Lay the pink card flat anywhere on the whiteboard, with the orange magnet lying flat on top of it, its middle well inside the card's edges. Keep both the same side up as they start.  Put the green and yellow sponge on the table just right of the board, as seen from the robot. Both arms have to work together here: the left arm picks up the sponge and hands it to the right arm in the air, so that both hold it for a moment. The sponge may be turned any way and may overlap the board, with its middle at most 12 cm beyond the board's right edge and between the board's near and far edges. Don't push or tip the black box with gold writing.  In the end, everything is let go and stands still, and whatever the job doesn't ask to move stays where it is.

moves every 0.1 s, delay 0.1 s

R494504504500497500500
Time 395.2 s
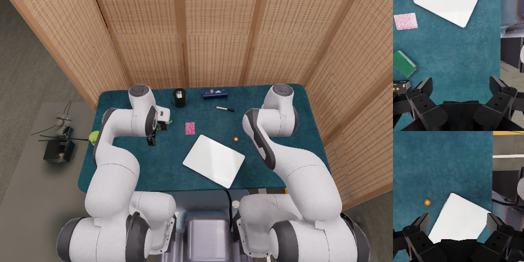C560 R569741377499600500497500400085e569655260 L447742378500600499497499400085e442656260

R488508508500493500500
R478515514500489500500
R475517518500487500500
R480513514500491500500
R481512514500491501500
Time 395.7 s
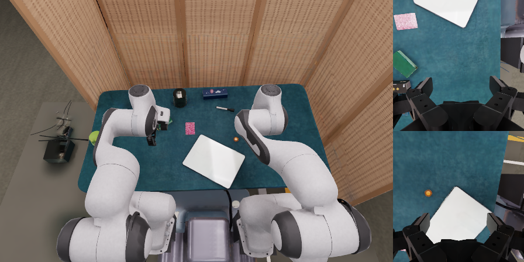C560 R560748382500600500515500401085e570652267 L447742378500600499497499400085e442656260

R478513515500487501500
R476515516500488500500
R477516517500489500500
R477514517500487500500
R478514515500488500500
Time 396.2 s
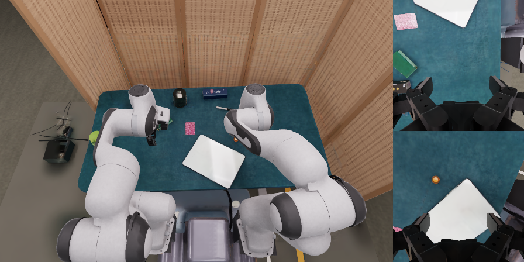C560 R548755389500600500538500407085e570649280 L447742378500600499497499400085e442656260

R476515517500489500500
R477516517500487501500
R478515516500488501500
R477515516500489500500
R476514517500487500500
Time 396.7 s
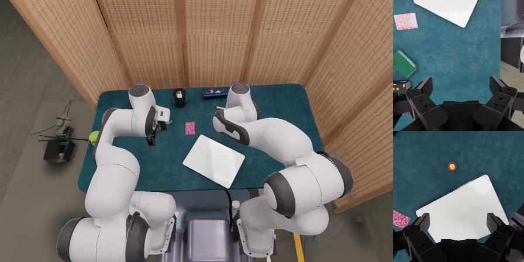C560 R536763397500600500557500418085e567648295 L447742378500600499497499400085e442656260

R477514516500488500500
R478516517500489500500
R478516517500487500500
R477514516500488500500
R477515517500489500500
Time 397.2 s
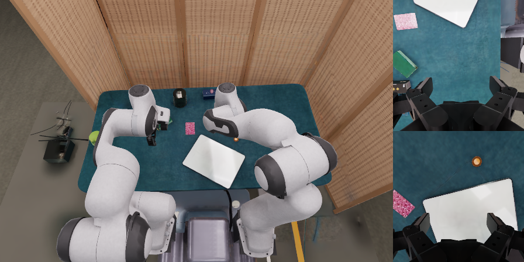C560 R523771405499600500575500434085e562650309 L447742378500600499497499400085e442656260

R478515518500487499500
R478515516500488499500
R477516516500489500500
R478515517500487500500
R478514516500488500500
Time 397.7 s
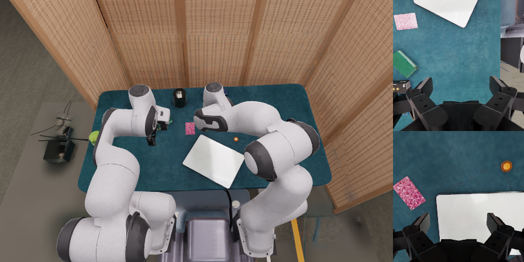C560 R512778412500600500588500453085e557654322 L447742378500600499497499400085e442656260

R477517516500488500500
R478518517500487500500
R480517516500489500500
R480519516500489500500
R480520515500488500500
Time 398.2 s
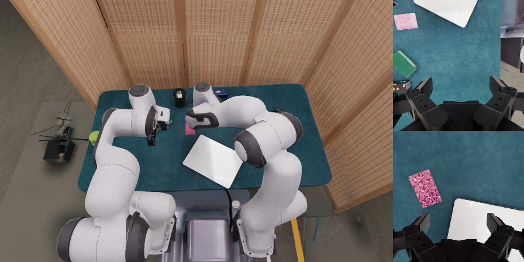C560 R501787420500600500596500473085e551661334 L447742378500600499497499400085e442656260

R479521514500489500500
R480523515500490499500
R482523514500491499500
R482523514500492500500
R486518510500494500500
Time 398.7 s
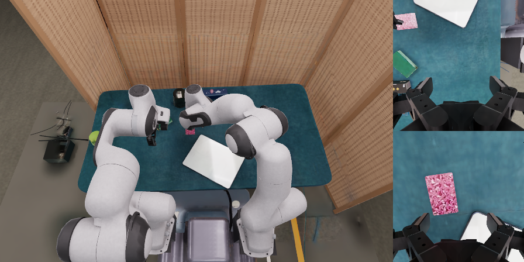C560 R490799426500600500600500492085e546670344 L447742378500600499497499400085e442656260

R491513508500495500500
R493511506500495500500
R493512506500496500500
R494511505500497500500
R494507504
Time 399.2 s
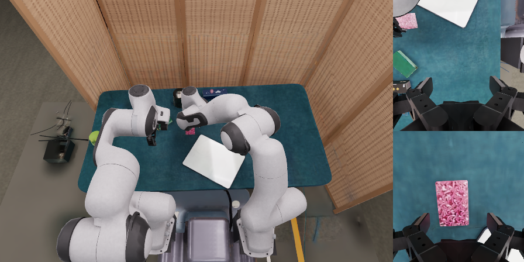C560 R486806429500600500600500499085e543676350 L447742378500600499497499400085e442656260

R496505504500498500500
R496506504500497499500
R496507503
R496507503500498500500
R498504502
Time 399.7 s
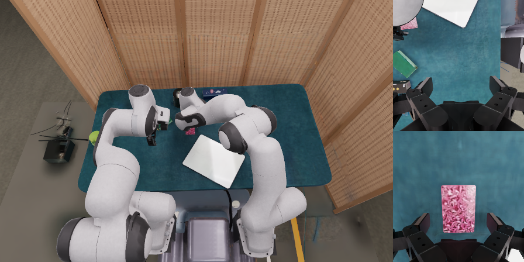C560 R484808430500600499600500503085e542679352 L447742378500600499497499400085e442656260

R500502502
hold
hold
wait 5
R501505500500500500483
R502509500500501500483
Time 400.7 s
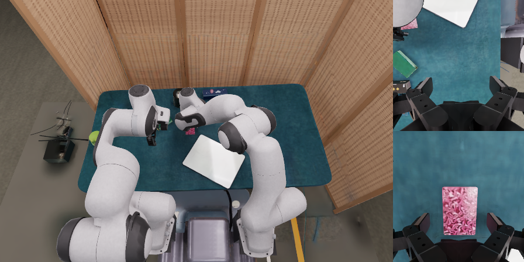C560 R484809430500600500600500504081e541680353 L447742378500600499497499400085e442656260

R501510501500501500487
R501507501
R500502501
hold
R500500500501500500471
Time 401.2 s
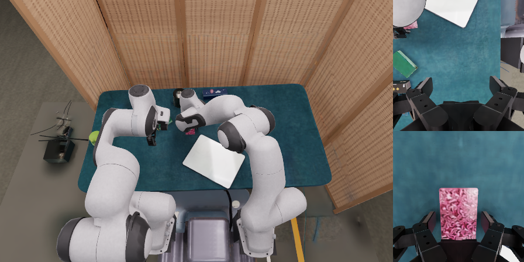C560 R484812430500600499600500503068e541682354 L447742378500600499497499400085e442656260

R500500500501500500471
R500500500500500500474
R499500499500500500484
R499501499500500500486
R499500499500500500486
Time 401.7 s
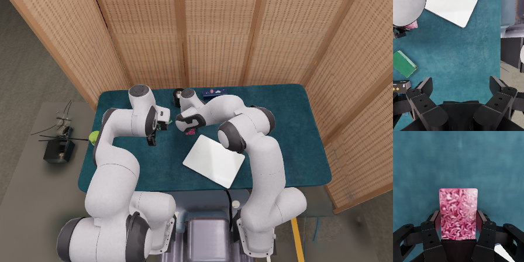C560 R485812431500600500600500503052e542681353 L447742378500600499497499400085e442656260

R501494498500500500486
R502489497
R503483495
R503482494
R502490495
R501498497
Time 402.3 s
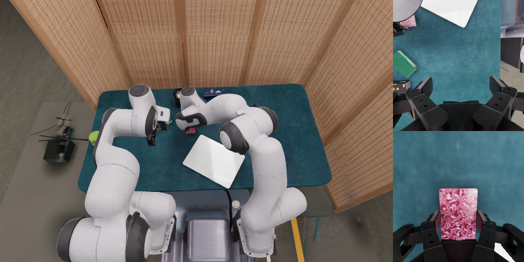C560 R486805429500600500600500503052e543677351 L447742378500600499497499400085e442656260

R500502499
hold
hold
hold
hold
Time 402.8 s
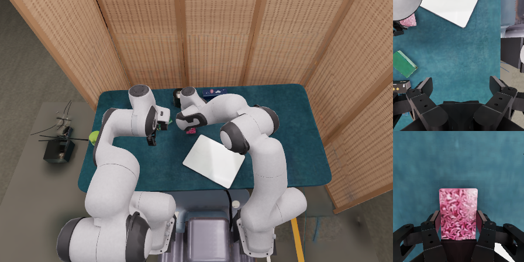C560 R486806429500600500600500503052e543676350 L447742378500600499497499400085e442656260

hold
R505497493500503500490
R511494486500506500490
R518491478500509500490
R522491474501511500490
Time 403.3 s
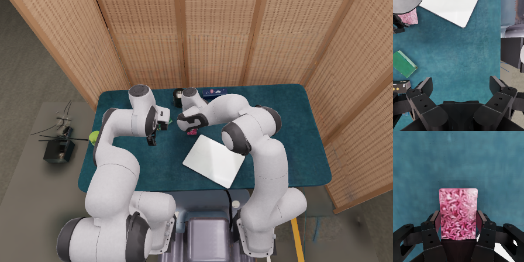C560 R490804424500600499600500495052e545673347 L447742378500600499497499400085e442656260

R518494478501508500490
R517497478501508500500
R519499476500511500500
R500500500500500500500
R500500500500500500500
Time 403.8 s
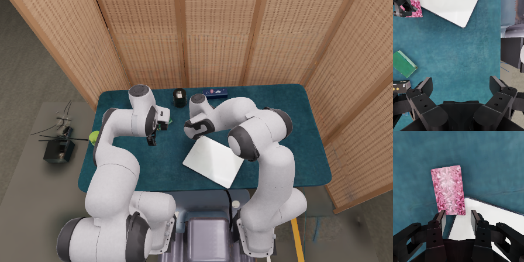C560 R498802414500600500599500483038e548665340 L447742378500600499497499400085e442656260

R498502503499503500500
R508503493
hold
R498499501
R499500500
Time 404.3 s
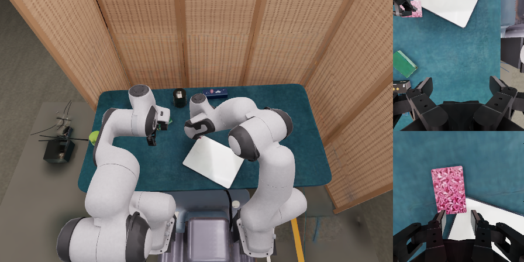C560 R498802415500600499598500481038e548666340 L447742378500600499497499400085e442656260

hold
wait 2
R499504507500498499535
R498507514499496498535
R497510520499495496531
R497510522499494496522
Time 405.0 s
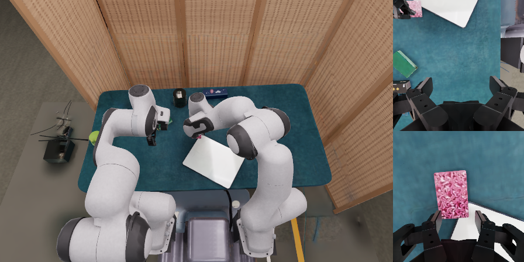C560 R497805419502600498599498485059e547669343 L447742378500600499497499400085e442656260

R497509518499495497508
R498510515499496498500
R500510508
R500510503
R501507500
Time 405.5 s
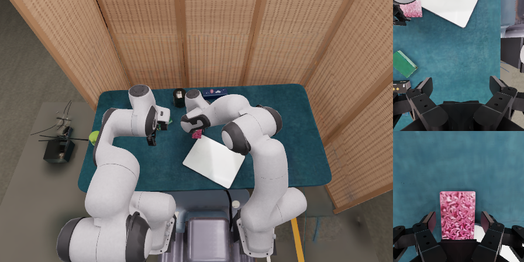C560 R495810424505600496599494491068e544675349 L447742378500600499497499400085e442656260

R501506501
R501503501
hold
R500499501501500499471
R500499501501500499471
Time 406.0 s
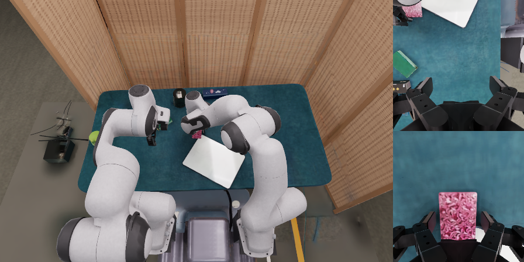C560 R496811425506600497599494491064e544676350 L447742378500600499497499400085e442656260

R500499500500500500474
R501499500500500500484
R501500500500500500486
R500500500500500500486
R500494499501500502486
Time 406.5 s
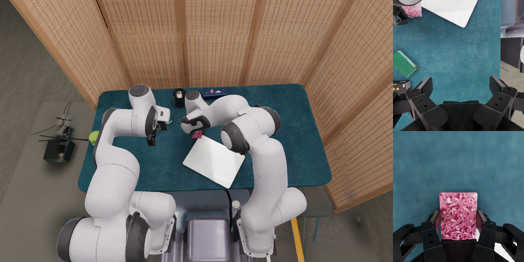C560 R496811425506600497599494491052e544675349 L447742378500600499497499400085e442656260

R500489499502500503490
R501484497502500504490
R502484496502500505490
R501491497501500503490
R501498498
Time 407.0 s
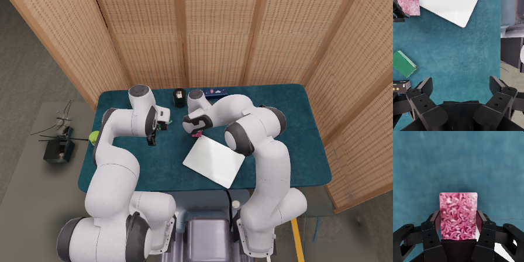C560 R496805424500600501600500491052e547672347 L447742378500600499497499400085e442656260

R498502500
hold
hold
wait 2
R505499493500503500490
R510499486500506500490
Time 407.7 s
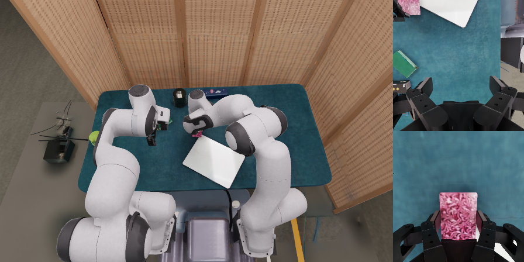C560 R496805424500600500599500489052e548670345 L447742378500600499497499400085e442656260

R516498475500508500490
R518497470501510501490
R514498476501508501490
R515498476501508501490
R516499474500511500490
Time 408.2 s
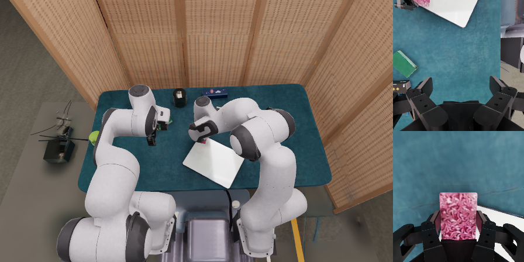C560 R504804412500600501597500474052e550663338 L447742378500600499497499400085e442656260

R518498471500510500490
R517498470500510501490
R517498472500511501490
R517499473501510500490
R509499485501505500490
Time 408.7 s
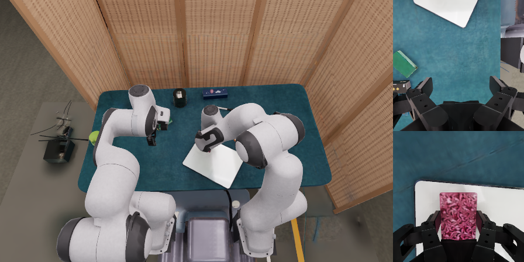C560 R514804397500600500589500455052e553658331 L447742378500600499497499400085e442656260

R506503489501503500490
R507507490500503500490
R509508487500502501490
R506505489501502501490
R504502493
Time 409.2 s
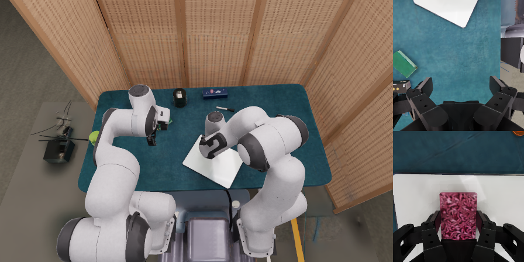C560 R517807392500600501587500451052e554657328 L447742378500600499497499400085e442656260

R504503495
R503504496
R503506496
R503506495
R503506496
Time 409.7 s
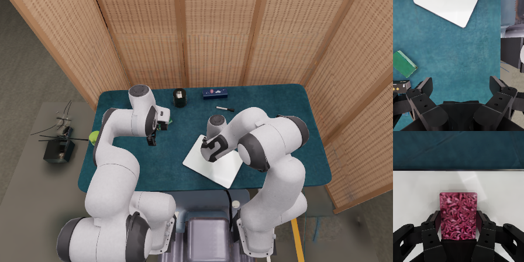C560 R519809389500600501587501451052e554657328 L447742378500600499497499400085e442656260

R502503498
hold
hold
hold
hold
R500500499500500500518
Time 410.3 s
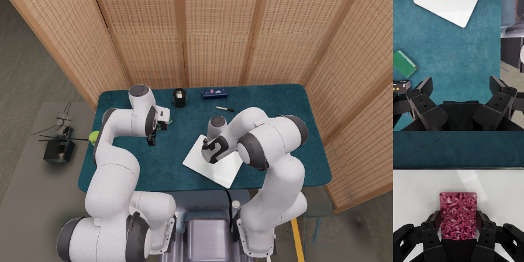C560 R519810389500600501587501451052e554657329 L447742378500600499497499400085e442656260

R500500500500500500518
R500500500500500500518
R500499500500500500509
R502491501
R503482502
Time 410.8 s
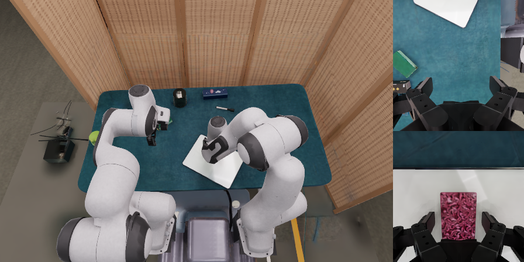C560 R519809389500600501587501451070e555657328 L447742378500600499497499400085e442656260

R515481508
R525488514
R525497514
R523500515
R522500516
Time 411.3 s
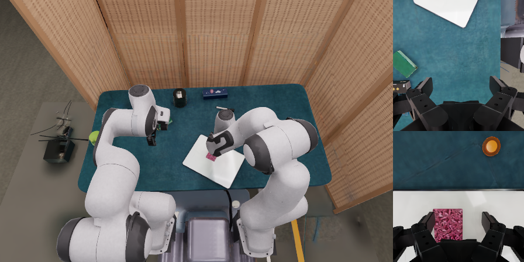C560 R529803395500600501587501451070e559655325 L447742378500600499497499400085e442656260

R529501519
R531502520
R526502517
R522502515
R516501511
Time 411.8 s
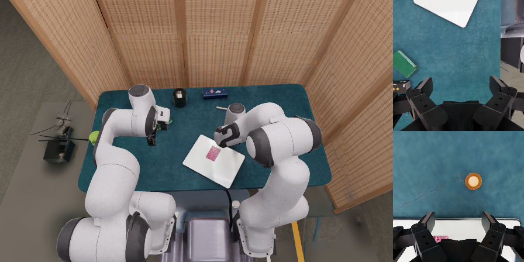C560 R544803405500600501587501451070e562656329 L447742378500600499497499400085e442656260

R512501509
R510501508
R512501508
R510501507
R506501505
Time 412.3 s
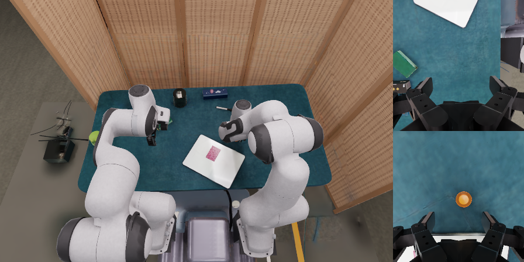C560 R550804409500600501587501451070e564657331 L447742378500600499497499400085e442656260

R505501504
R506501504
R506501504
R505501504
R503501503
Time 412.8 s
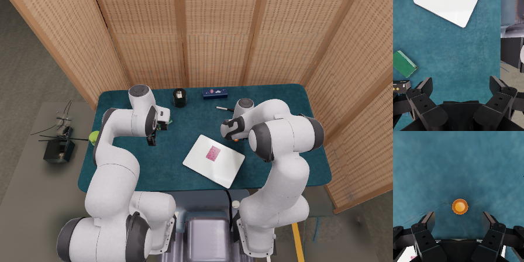C560 R553804411500600501587501451070e565658332 L447742378500600499497499400085e442656260

hold
hold
hold
hold
hold
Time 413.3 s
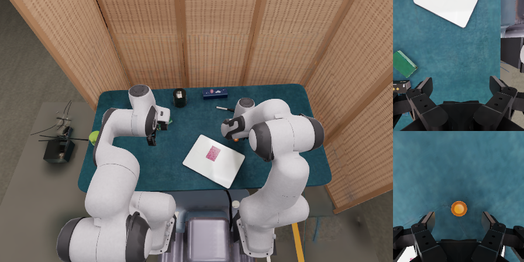C560 R553804411500600501587501451070e565658333 L447742378500600499497499400085e442656260

hold
hold
hold
R500507499500500500481
R501513499500500500481
R501516500500500500485
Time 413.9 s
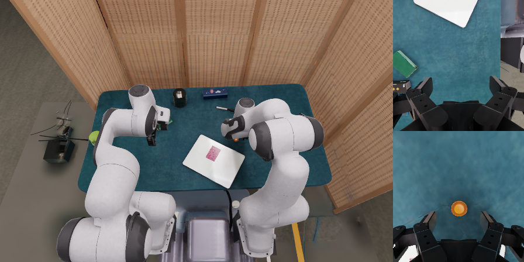C560 R553806411500600500587501451057e565659334 L447742378500600499497499400085e442656260

R501513501500500500494
R501507502
R501505501
R501503501501500499460
R501501500501500499460
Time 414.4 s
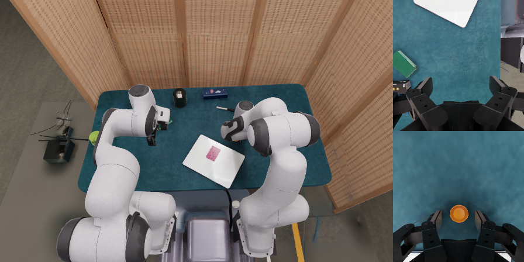C560 R553811411499600500587501451047e565661338 L447742378500600499497499400085e442656260

R501500500500500499461
R501500499500500500471
R501499500500500500479
R501499500500500500482
R499495499500500500482
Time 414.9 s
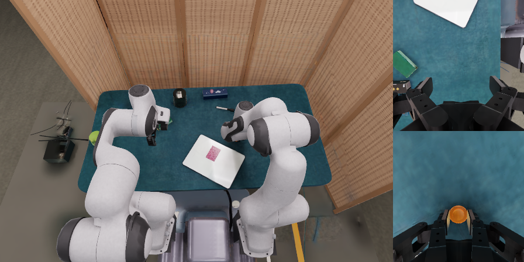C560 R553811411500600500587501451026e565661337 L447742378500600499497499400085e442656260

R498490498500500500482
R497486497
R496485496
R497491497
R498497498
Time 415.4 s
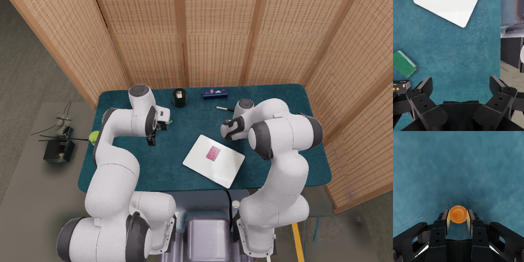C560 R553805410500600501587500451026e565659334 L447742378500600499497499400085e442656260

hold
hold
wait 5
R493497496
R487495492
R477492485
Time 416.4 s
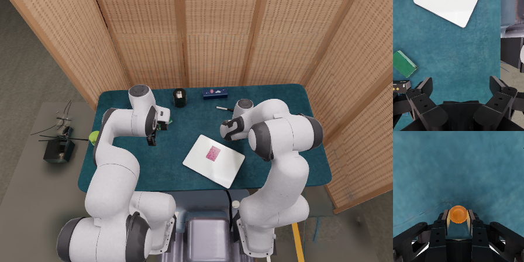C560 R550805409499600501587501451026e564658332 L447742378500600499497499400085e442656260

R473491480
R480493485
R481496485
R479498484
R473498481
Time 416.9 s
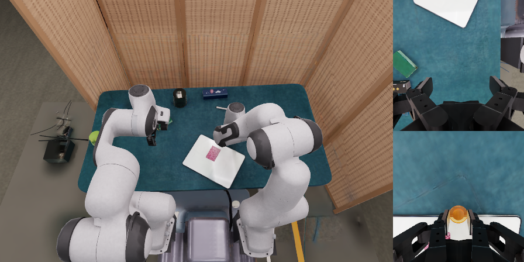C560 R538802401499600500587501451026e561655327 L447742378500600499497499400085e442656260

R472498482
R477500483
R478501484
R487500490
R492502494
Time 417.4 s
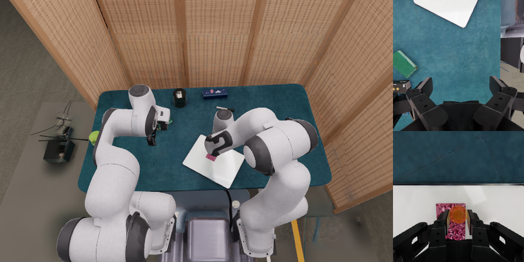C560 R524802392499600500587501451026e558654324 L447742378500600499497499400085e442656260

R494506494
R489508492
R490507493
R495504496
R497504497
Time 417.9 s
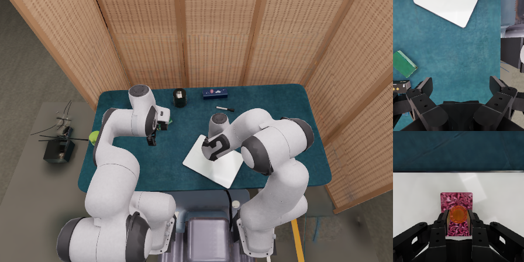C560 R520805389499600500587501451026e556655325 L447742378500600499497499400085e442656260

R496505497
R496505497
R497505498
R497505498
R498503499
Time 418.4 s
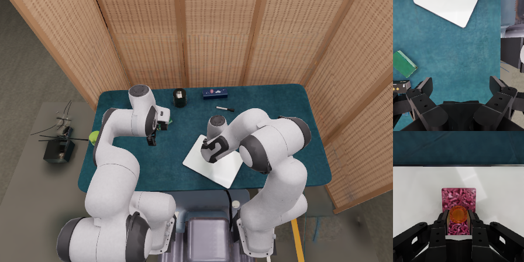C560 R518808388499600500587501451026e555656326 L447742378500600499497499400085e442656260

hold
R502499501
R502500500
hold
hold
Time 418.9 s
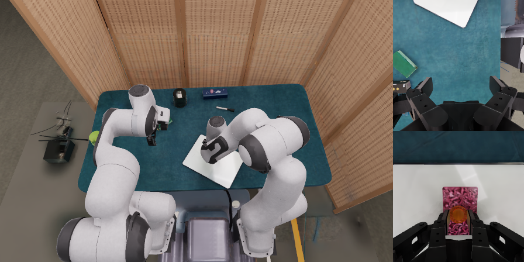C560 R518808387499600500587501451026e554656327 L447742378500600499497499400085e442656260

hold
hold
R500499500500500500525 L498506507500498499500
R500499500500500500525 L496513514501495498500
R500500500500500500525 L493521524501493497500
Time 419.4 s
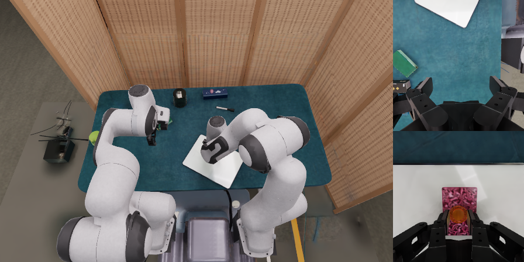C560 R518808388500600501587501451031e554656327 L446744379501600500499500400085e442655262

R500500500500500500516 L493524527501492497500
R500500500500500500507 L494520524501493497500
R500494501 L494519524501493497500
R500487501 L493520525501492497500
R500483500 L492524528501491497500
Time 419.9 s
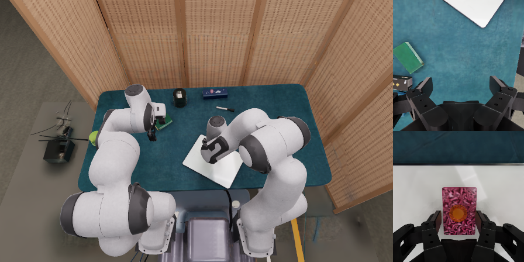C560 R518806388500600501587501451052e555655325 L442756393506600502515502401085e443650279

R500490498 L496515517500495498500
R500490500499502501533 L496513517500495498500
R499485503499504502533 L494515521501493497500
R498477505499504502530 L491526529501492497500
R498486502499502501521 L495518518501496498500
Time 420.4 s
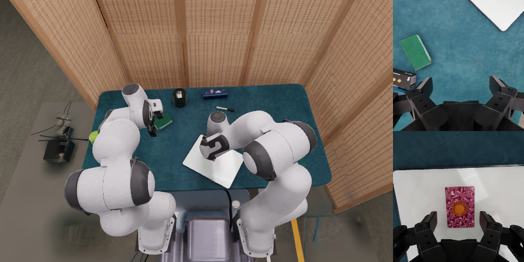C560 R518797389498600500585502447073e557653320 L438766404510599504528501404085e442648295

R499493502498505502512 L497512517501495498500
R499495505497509504500 L495514520501492497500
R498489508497511505500 L491526528501492497500
R497492504498506503500 L495519519501496498500
R497493503499506502500 L498513517501495498500
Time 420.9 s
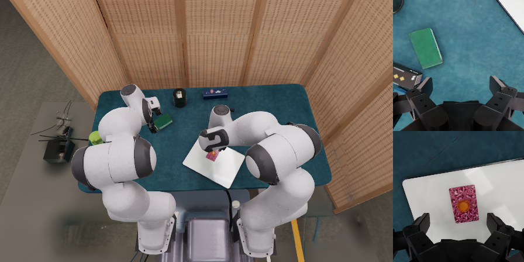C560 R517793391493600497577503436085e558652317 L435776414513599507538502407085e441649311

R497493505498509503500 L497515520501493497500
R498489508497510505500 L494527527501492497500
R499492505498506503500 L496520518500495498500
R499493504499506503500 L499515516501495498500
R497493505498509503500 L500516519502493497500
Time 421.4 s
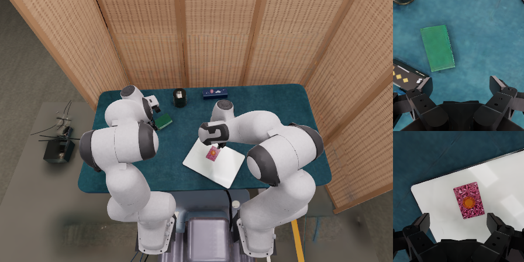C560 R516789394488599496566505425085e559651316 L433783422517598510549501413085e441653325

R497489508497510505500 L499529526501492497500
R499493505498505503500 L499521517500495498500
R499493505498507503500 L501515517501495498500
R497491506498511504500 L501518518502493497500
R497488508498510505500 L501526519501493497500
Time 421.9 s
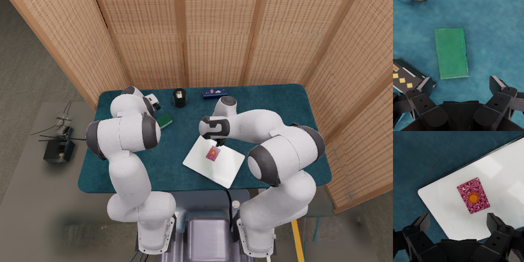C560 R515785397481598495552506415085e560651315 L433794432520597514560500420085e441658335

R498487509497511505500 L501517511500497499500
R497487510496514506500 L501500504
R496484512496516507500 L500495499
R497484511497514506500 L499501498
R498490506498508504500 L499502499
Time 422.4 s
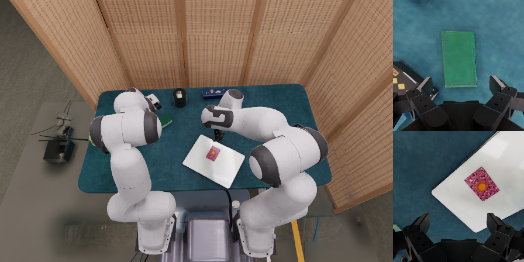C560 R514778403470595495529504404085e561651314 L434798435520597515562499421085e441661341

R497493505498507503500
R498494505498508503500
R498492506498507503500
R498493505498506503500
R499496503499504502500
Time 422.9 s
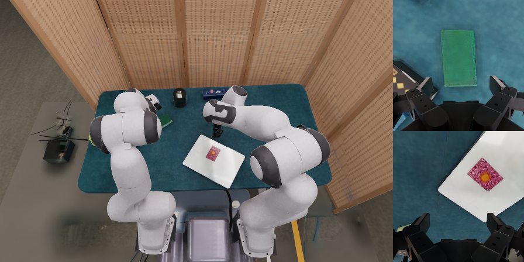C560 R513774405465594496516502401085e561650313 L433798435520597515562499421085e441661341

R499496503499504502500
R499495503499505502500
R499493505499506503500
R499496503499503502500
hold
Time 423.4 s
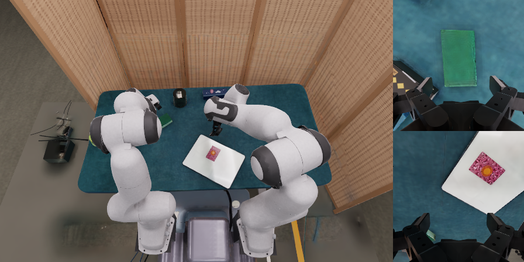C560 R513772407462592498508501400085e562650313 L433798435520597515562499421085e441662342

hold
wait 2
L502510502
L504519504500498500500
L506526506
L506523506501498500500
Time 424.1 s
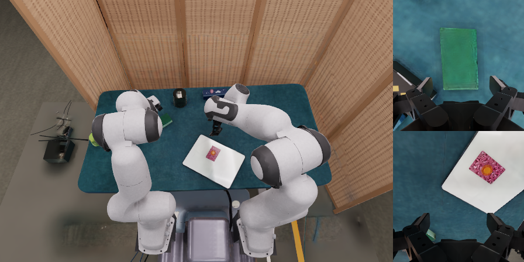C560 R512772407462592497508500400085e562650313 L435805436519597515563499422085e441664345

L504516505
L503512503
L502506502500500499460
L501501501501500499460
L500498500501500499460
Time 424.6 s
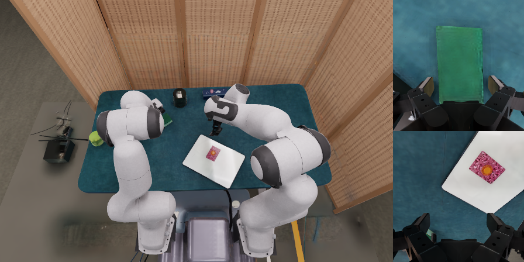C560 R512772407462592497508500400085e562650313 L436811437519597516564500423073e441668350

L500498499500500499460
L501498499500500500465
L501498499500501500474
L500499499500500500479
L499499499500500500479
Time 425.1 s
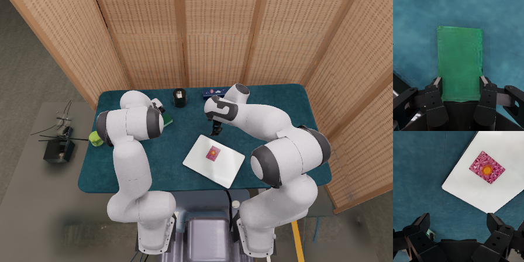C560 R512772407462592497508500400085e562650313 L436810437519597516564500423050e441667349

L500489500500500500479
L500479500
L500469499
L500467498
L500481499
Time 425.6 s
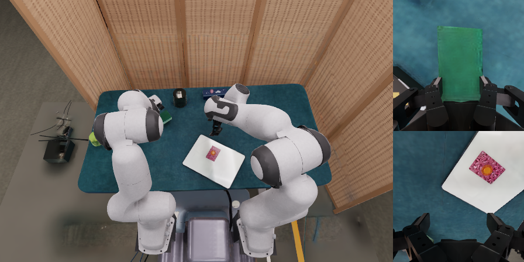C560 R512772407462592497508500400085e562650313 L436799437520597516564500423050e441664344

L500495499
L499505499
L500502501
L500499502
hold
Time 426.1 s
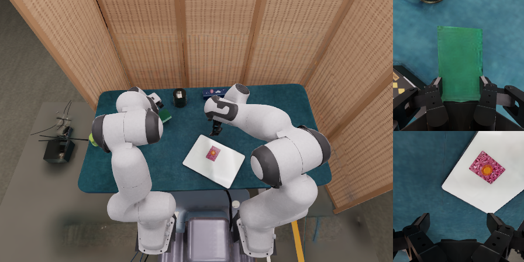C560 R512772407462592497508500400085e562650313 L436798437519597516564500423050e442662342

hold
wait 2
L509497495500503500490
L517494490500505500490
L526489485500507500490
L528487483500509500490
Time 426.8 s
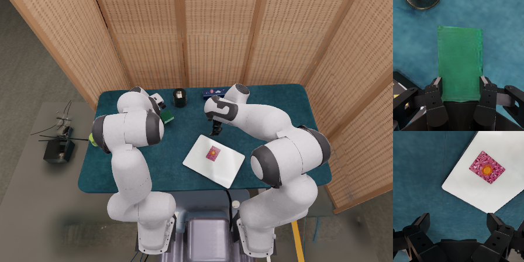C560 R512772407462592497508500400085e562650313 L442796434520597515558500419050e443660339

L525488484500508500490
L525489485500508500490
L527490484500509500490
L530489482500509500490
L518493489500505500490
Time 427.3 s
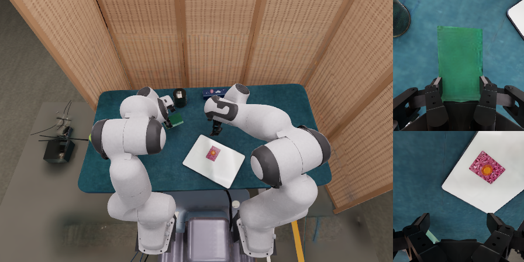C560 R512772407462592497508500400085e562650313 L457790426523597511544500410050e446656331

L517495489500505500490
L522495487500508500490
L533492481500509500490
L520494488500505500490
L516497489500505500490
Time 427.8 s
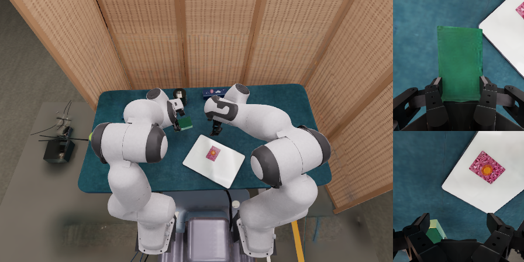C560 R512772407462592497508500400085e562650313 L470787419524597508533500406050e448653325

L521498487500507500490
L534496481500508500490
L521496488500505500490
L515498491500505500490
L516499490500506500490
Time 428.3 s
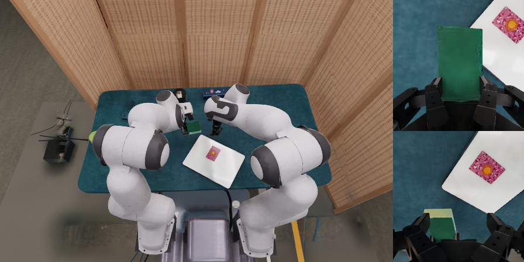C560 R512772407462592497508500400085e562650313 L480786413525597505521499402050e450652321

L525498486500506500490
L520497489501504500490
L509498495
L507499496500502500490
L509499495500503500490
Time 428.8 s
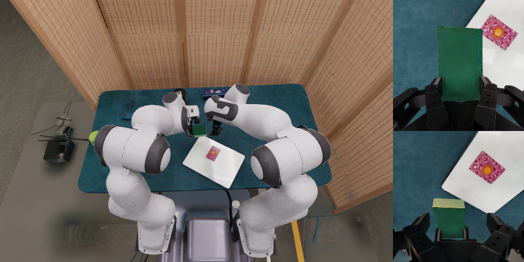C560 R512772407462592497508500400085e562650313 L489785409525597503514500401050e451651319

L509499495
L507498496500502500490
L505499496
L506499496500502500490
L506499496
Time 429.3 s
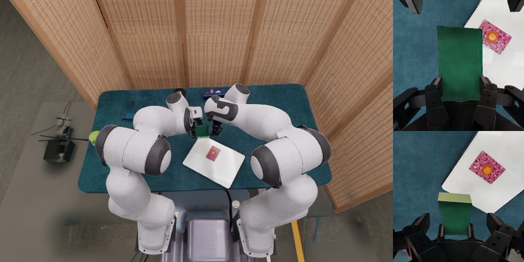C560 R512772407462592497508500400085e562650313 L493785407525597502510499400050e452651319

L505498497501502500490
L502499498
hold
hold
hold
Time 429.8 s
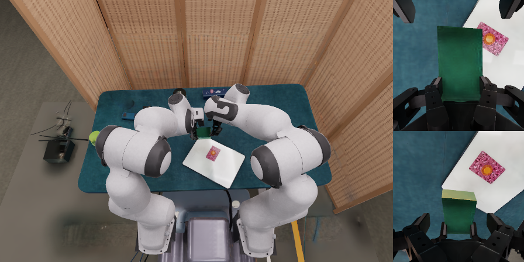C560 R512772407462592497508500400085e561651314 L494785406525597502508500400050e452651318

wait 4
R496510500
R492518500
R493517501
R494512501
R496508501
R495511500
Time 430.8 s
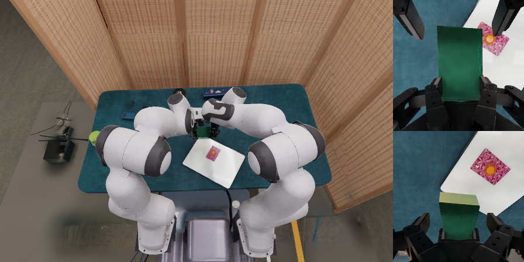C560 R509779407462592497509500400085e560652318 L494785406525597502508500400050e452651318

R495511500
R496506501
R497505501
R498506500
R497507500
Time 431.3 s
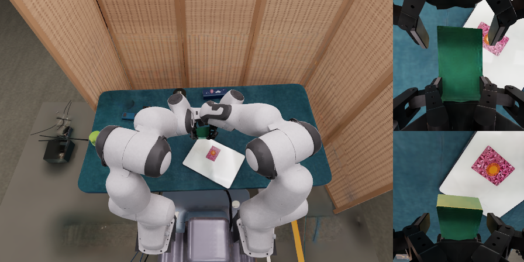C560 R508783407462592497508500400085e559653321 L494785406525597502508500400050e452651318

R496506500
R498503500501501500460
R499501501501501500460
R500499500500500500460
R500499499500500500460
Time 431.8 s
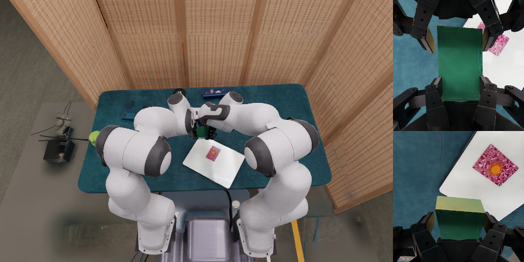C560 R507785407462592498508501400062e558654322 L494785406525597502508500400050e452651318

R500499500500500500466
R501499500501500500475
R501500501500500500477
R500500501500500500477
R500499501500500500477
hold
L501500500499500500536
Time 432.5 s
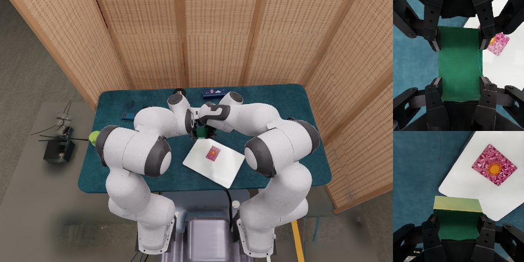C560 R507785407461592497508500400051e558654322 L494785406525597502508500400050e452651318

L501500499499500500536
L501500500499500500535
L500499501501499500527
R508503492500502500490 L497492502501499500518
R518503486500504500490 L495486501501500500509
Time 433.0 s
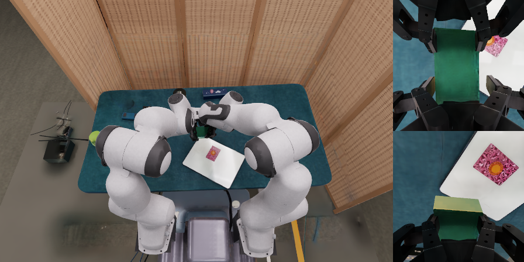C560 R508785407461592498507501400051e559653321 L494784406526597502508500400084e452651317

R527503480500506500490 L493479500
R529501478500506500490 L492477500
R528502479500506500490 L492478500
R528503478500506500490 L493481500
R528503478500507501490 L493482501
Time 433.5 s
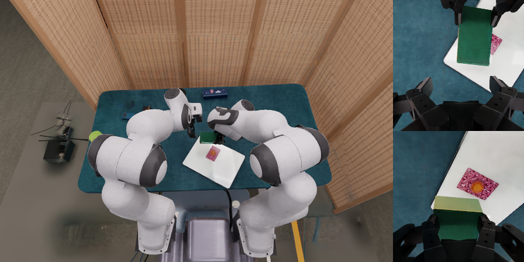C560 R522786398462593502495500400051e562650313 L491773405526597502508500400085e449649309

R529503478501507501490 L493482501
R520502485501504500490 L495487501
R519502485500504500490 L496492500
R522502483500506501490 L497495500
R532503477500507500490 L496492501
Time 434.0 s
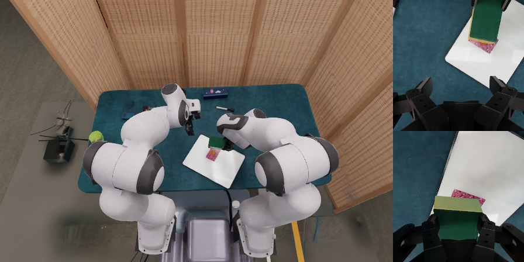C560 R535788389462592507484500401051e564649305 L490767405526597502508500400085e448648304

R522501483500504500490 L497493501
R518501485500504500490 L497497501
R523503483500506501490
R532504476500507501490
R521501483501504500490
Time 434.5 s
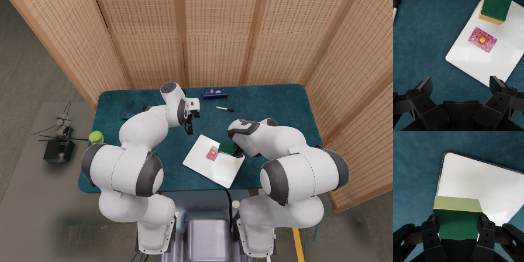C560 R547790381463592510474500403051e567648298 L489765405526597502508500400085e448648303

R517501486501504500490
R522503483500506500490
R531504476500507501490
R521501484500504501490
R518501485500504500490
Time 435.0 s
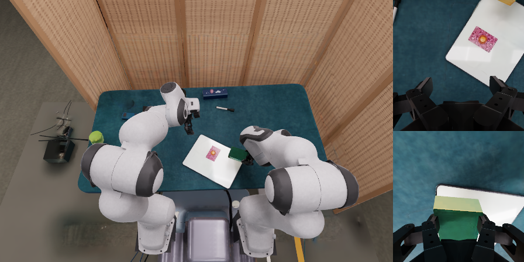C560 R561791372464592515464501407051e567648289 L489765405525597502508500400085e448648303

R523503483500506500490
R532505476500507500490
R520502483500504501490
R518508486500505500490e437508519
R524515481500506500490e438512532
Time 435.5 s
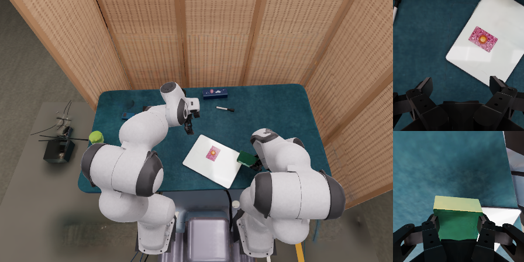C560 R571792366465592517456500410051e556649289 L489765405525597502508500400085e448648303

R529519478500507500490e443515541
R525525480500505500490e479507545
R518527485e513499543
R509523491
R506514499
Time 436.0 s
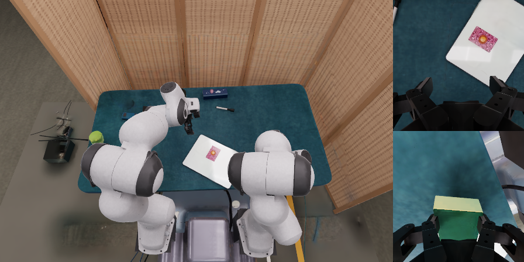C560 R580802359466592520451500413051e548651302 L489765406525597502508500400085e448648303

R505509498
R503509496
R502508498
R502508498
R503507498
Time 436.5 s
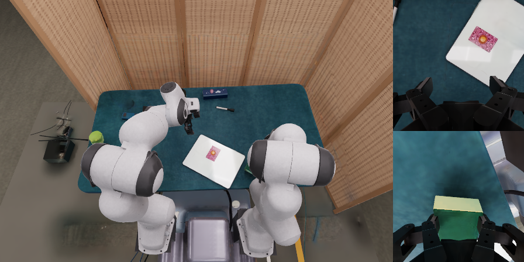C560 R582806358466592520451501413051e561649308 L489765406525597502508500400085e448648303

R502508498
R502508499
R501505499
hold
hold
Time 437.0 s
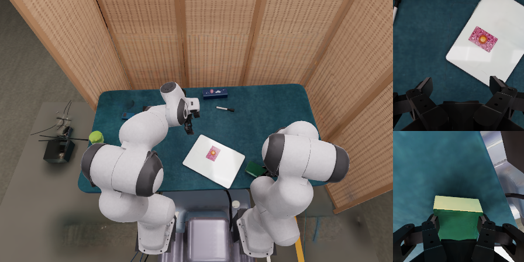C560 R583809358466592520451501413051e570650312 L489765406525597502508500400085e448648303

hold
hold
hold
hold
hold
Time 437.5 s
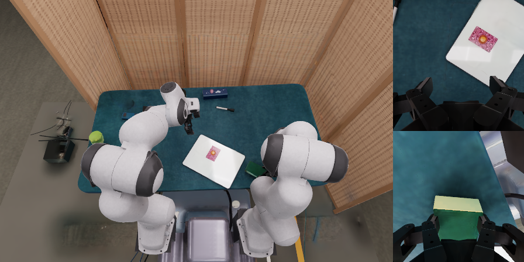C560 R583809358467592520451501413051e570650312 L489765406525597502508500400085e448648303

hold
R500500500500500500534
R500500500500500500534
R500499500500500500534
R500499500500500500525
R502493498500500500516
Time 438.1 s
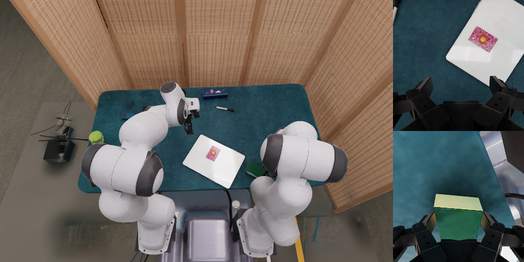C560 R583809358467592520451501413077e565650310 L489765406525597502508500400085e448648303

R504487497500500500507
R508475495
R507469494
R505465495
R504465495e376569507
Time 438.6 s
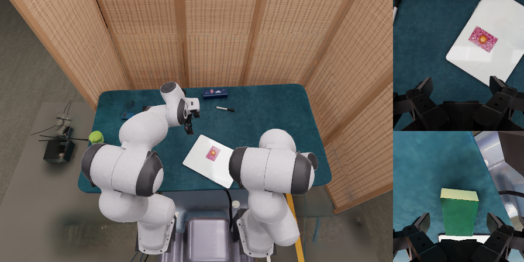C560 R586797356466592520451501413085e538657304 L489765406525597502508500400085e448648303

R503471496e402573514
R501474498e439558507
R500487499e479522499
R498497501e506492494
Re509487496
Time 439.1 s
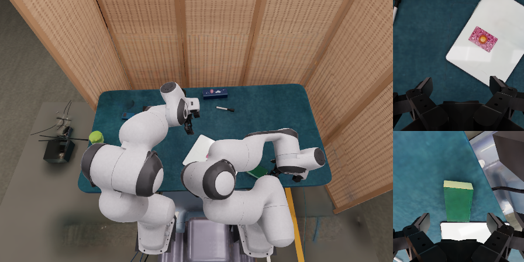C560 R587788355466592520451501413085e505680307 L489765406525597502508500400085e448648303

Re504494496
Re503495496
Re504494496
Re504494496
Re504494496
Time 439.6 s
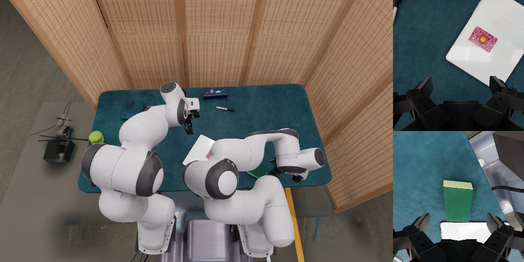C560 R587788355466592520451501413085e506679307 L489765406525597502508500400085e448648303

Re504494496
Re504494496
Re504494497
Re504494497
Re504494497
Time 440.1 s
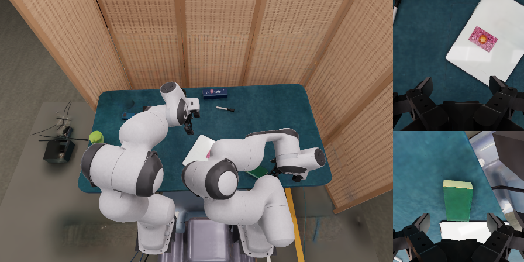C560 R587788355466592520451501413085e506679306 L489765406525597502508500400085e448648303

Re504494497
Re504494497
Re504494497
Re504494497
Re504494497
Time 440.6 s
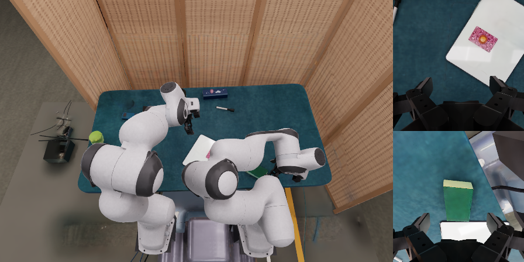C560 R587788355466592520451501413085e506679306 L489765406525597502508500400085e448648303

Re504494497
Re504494497
done
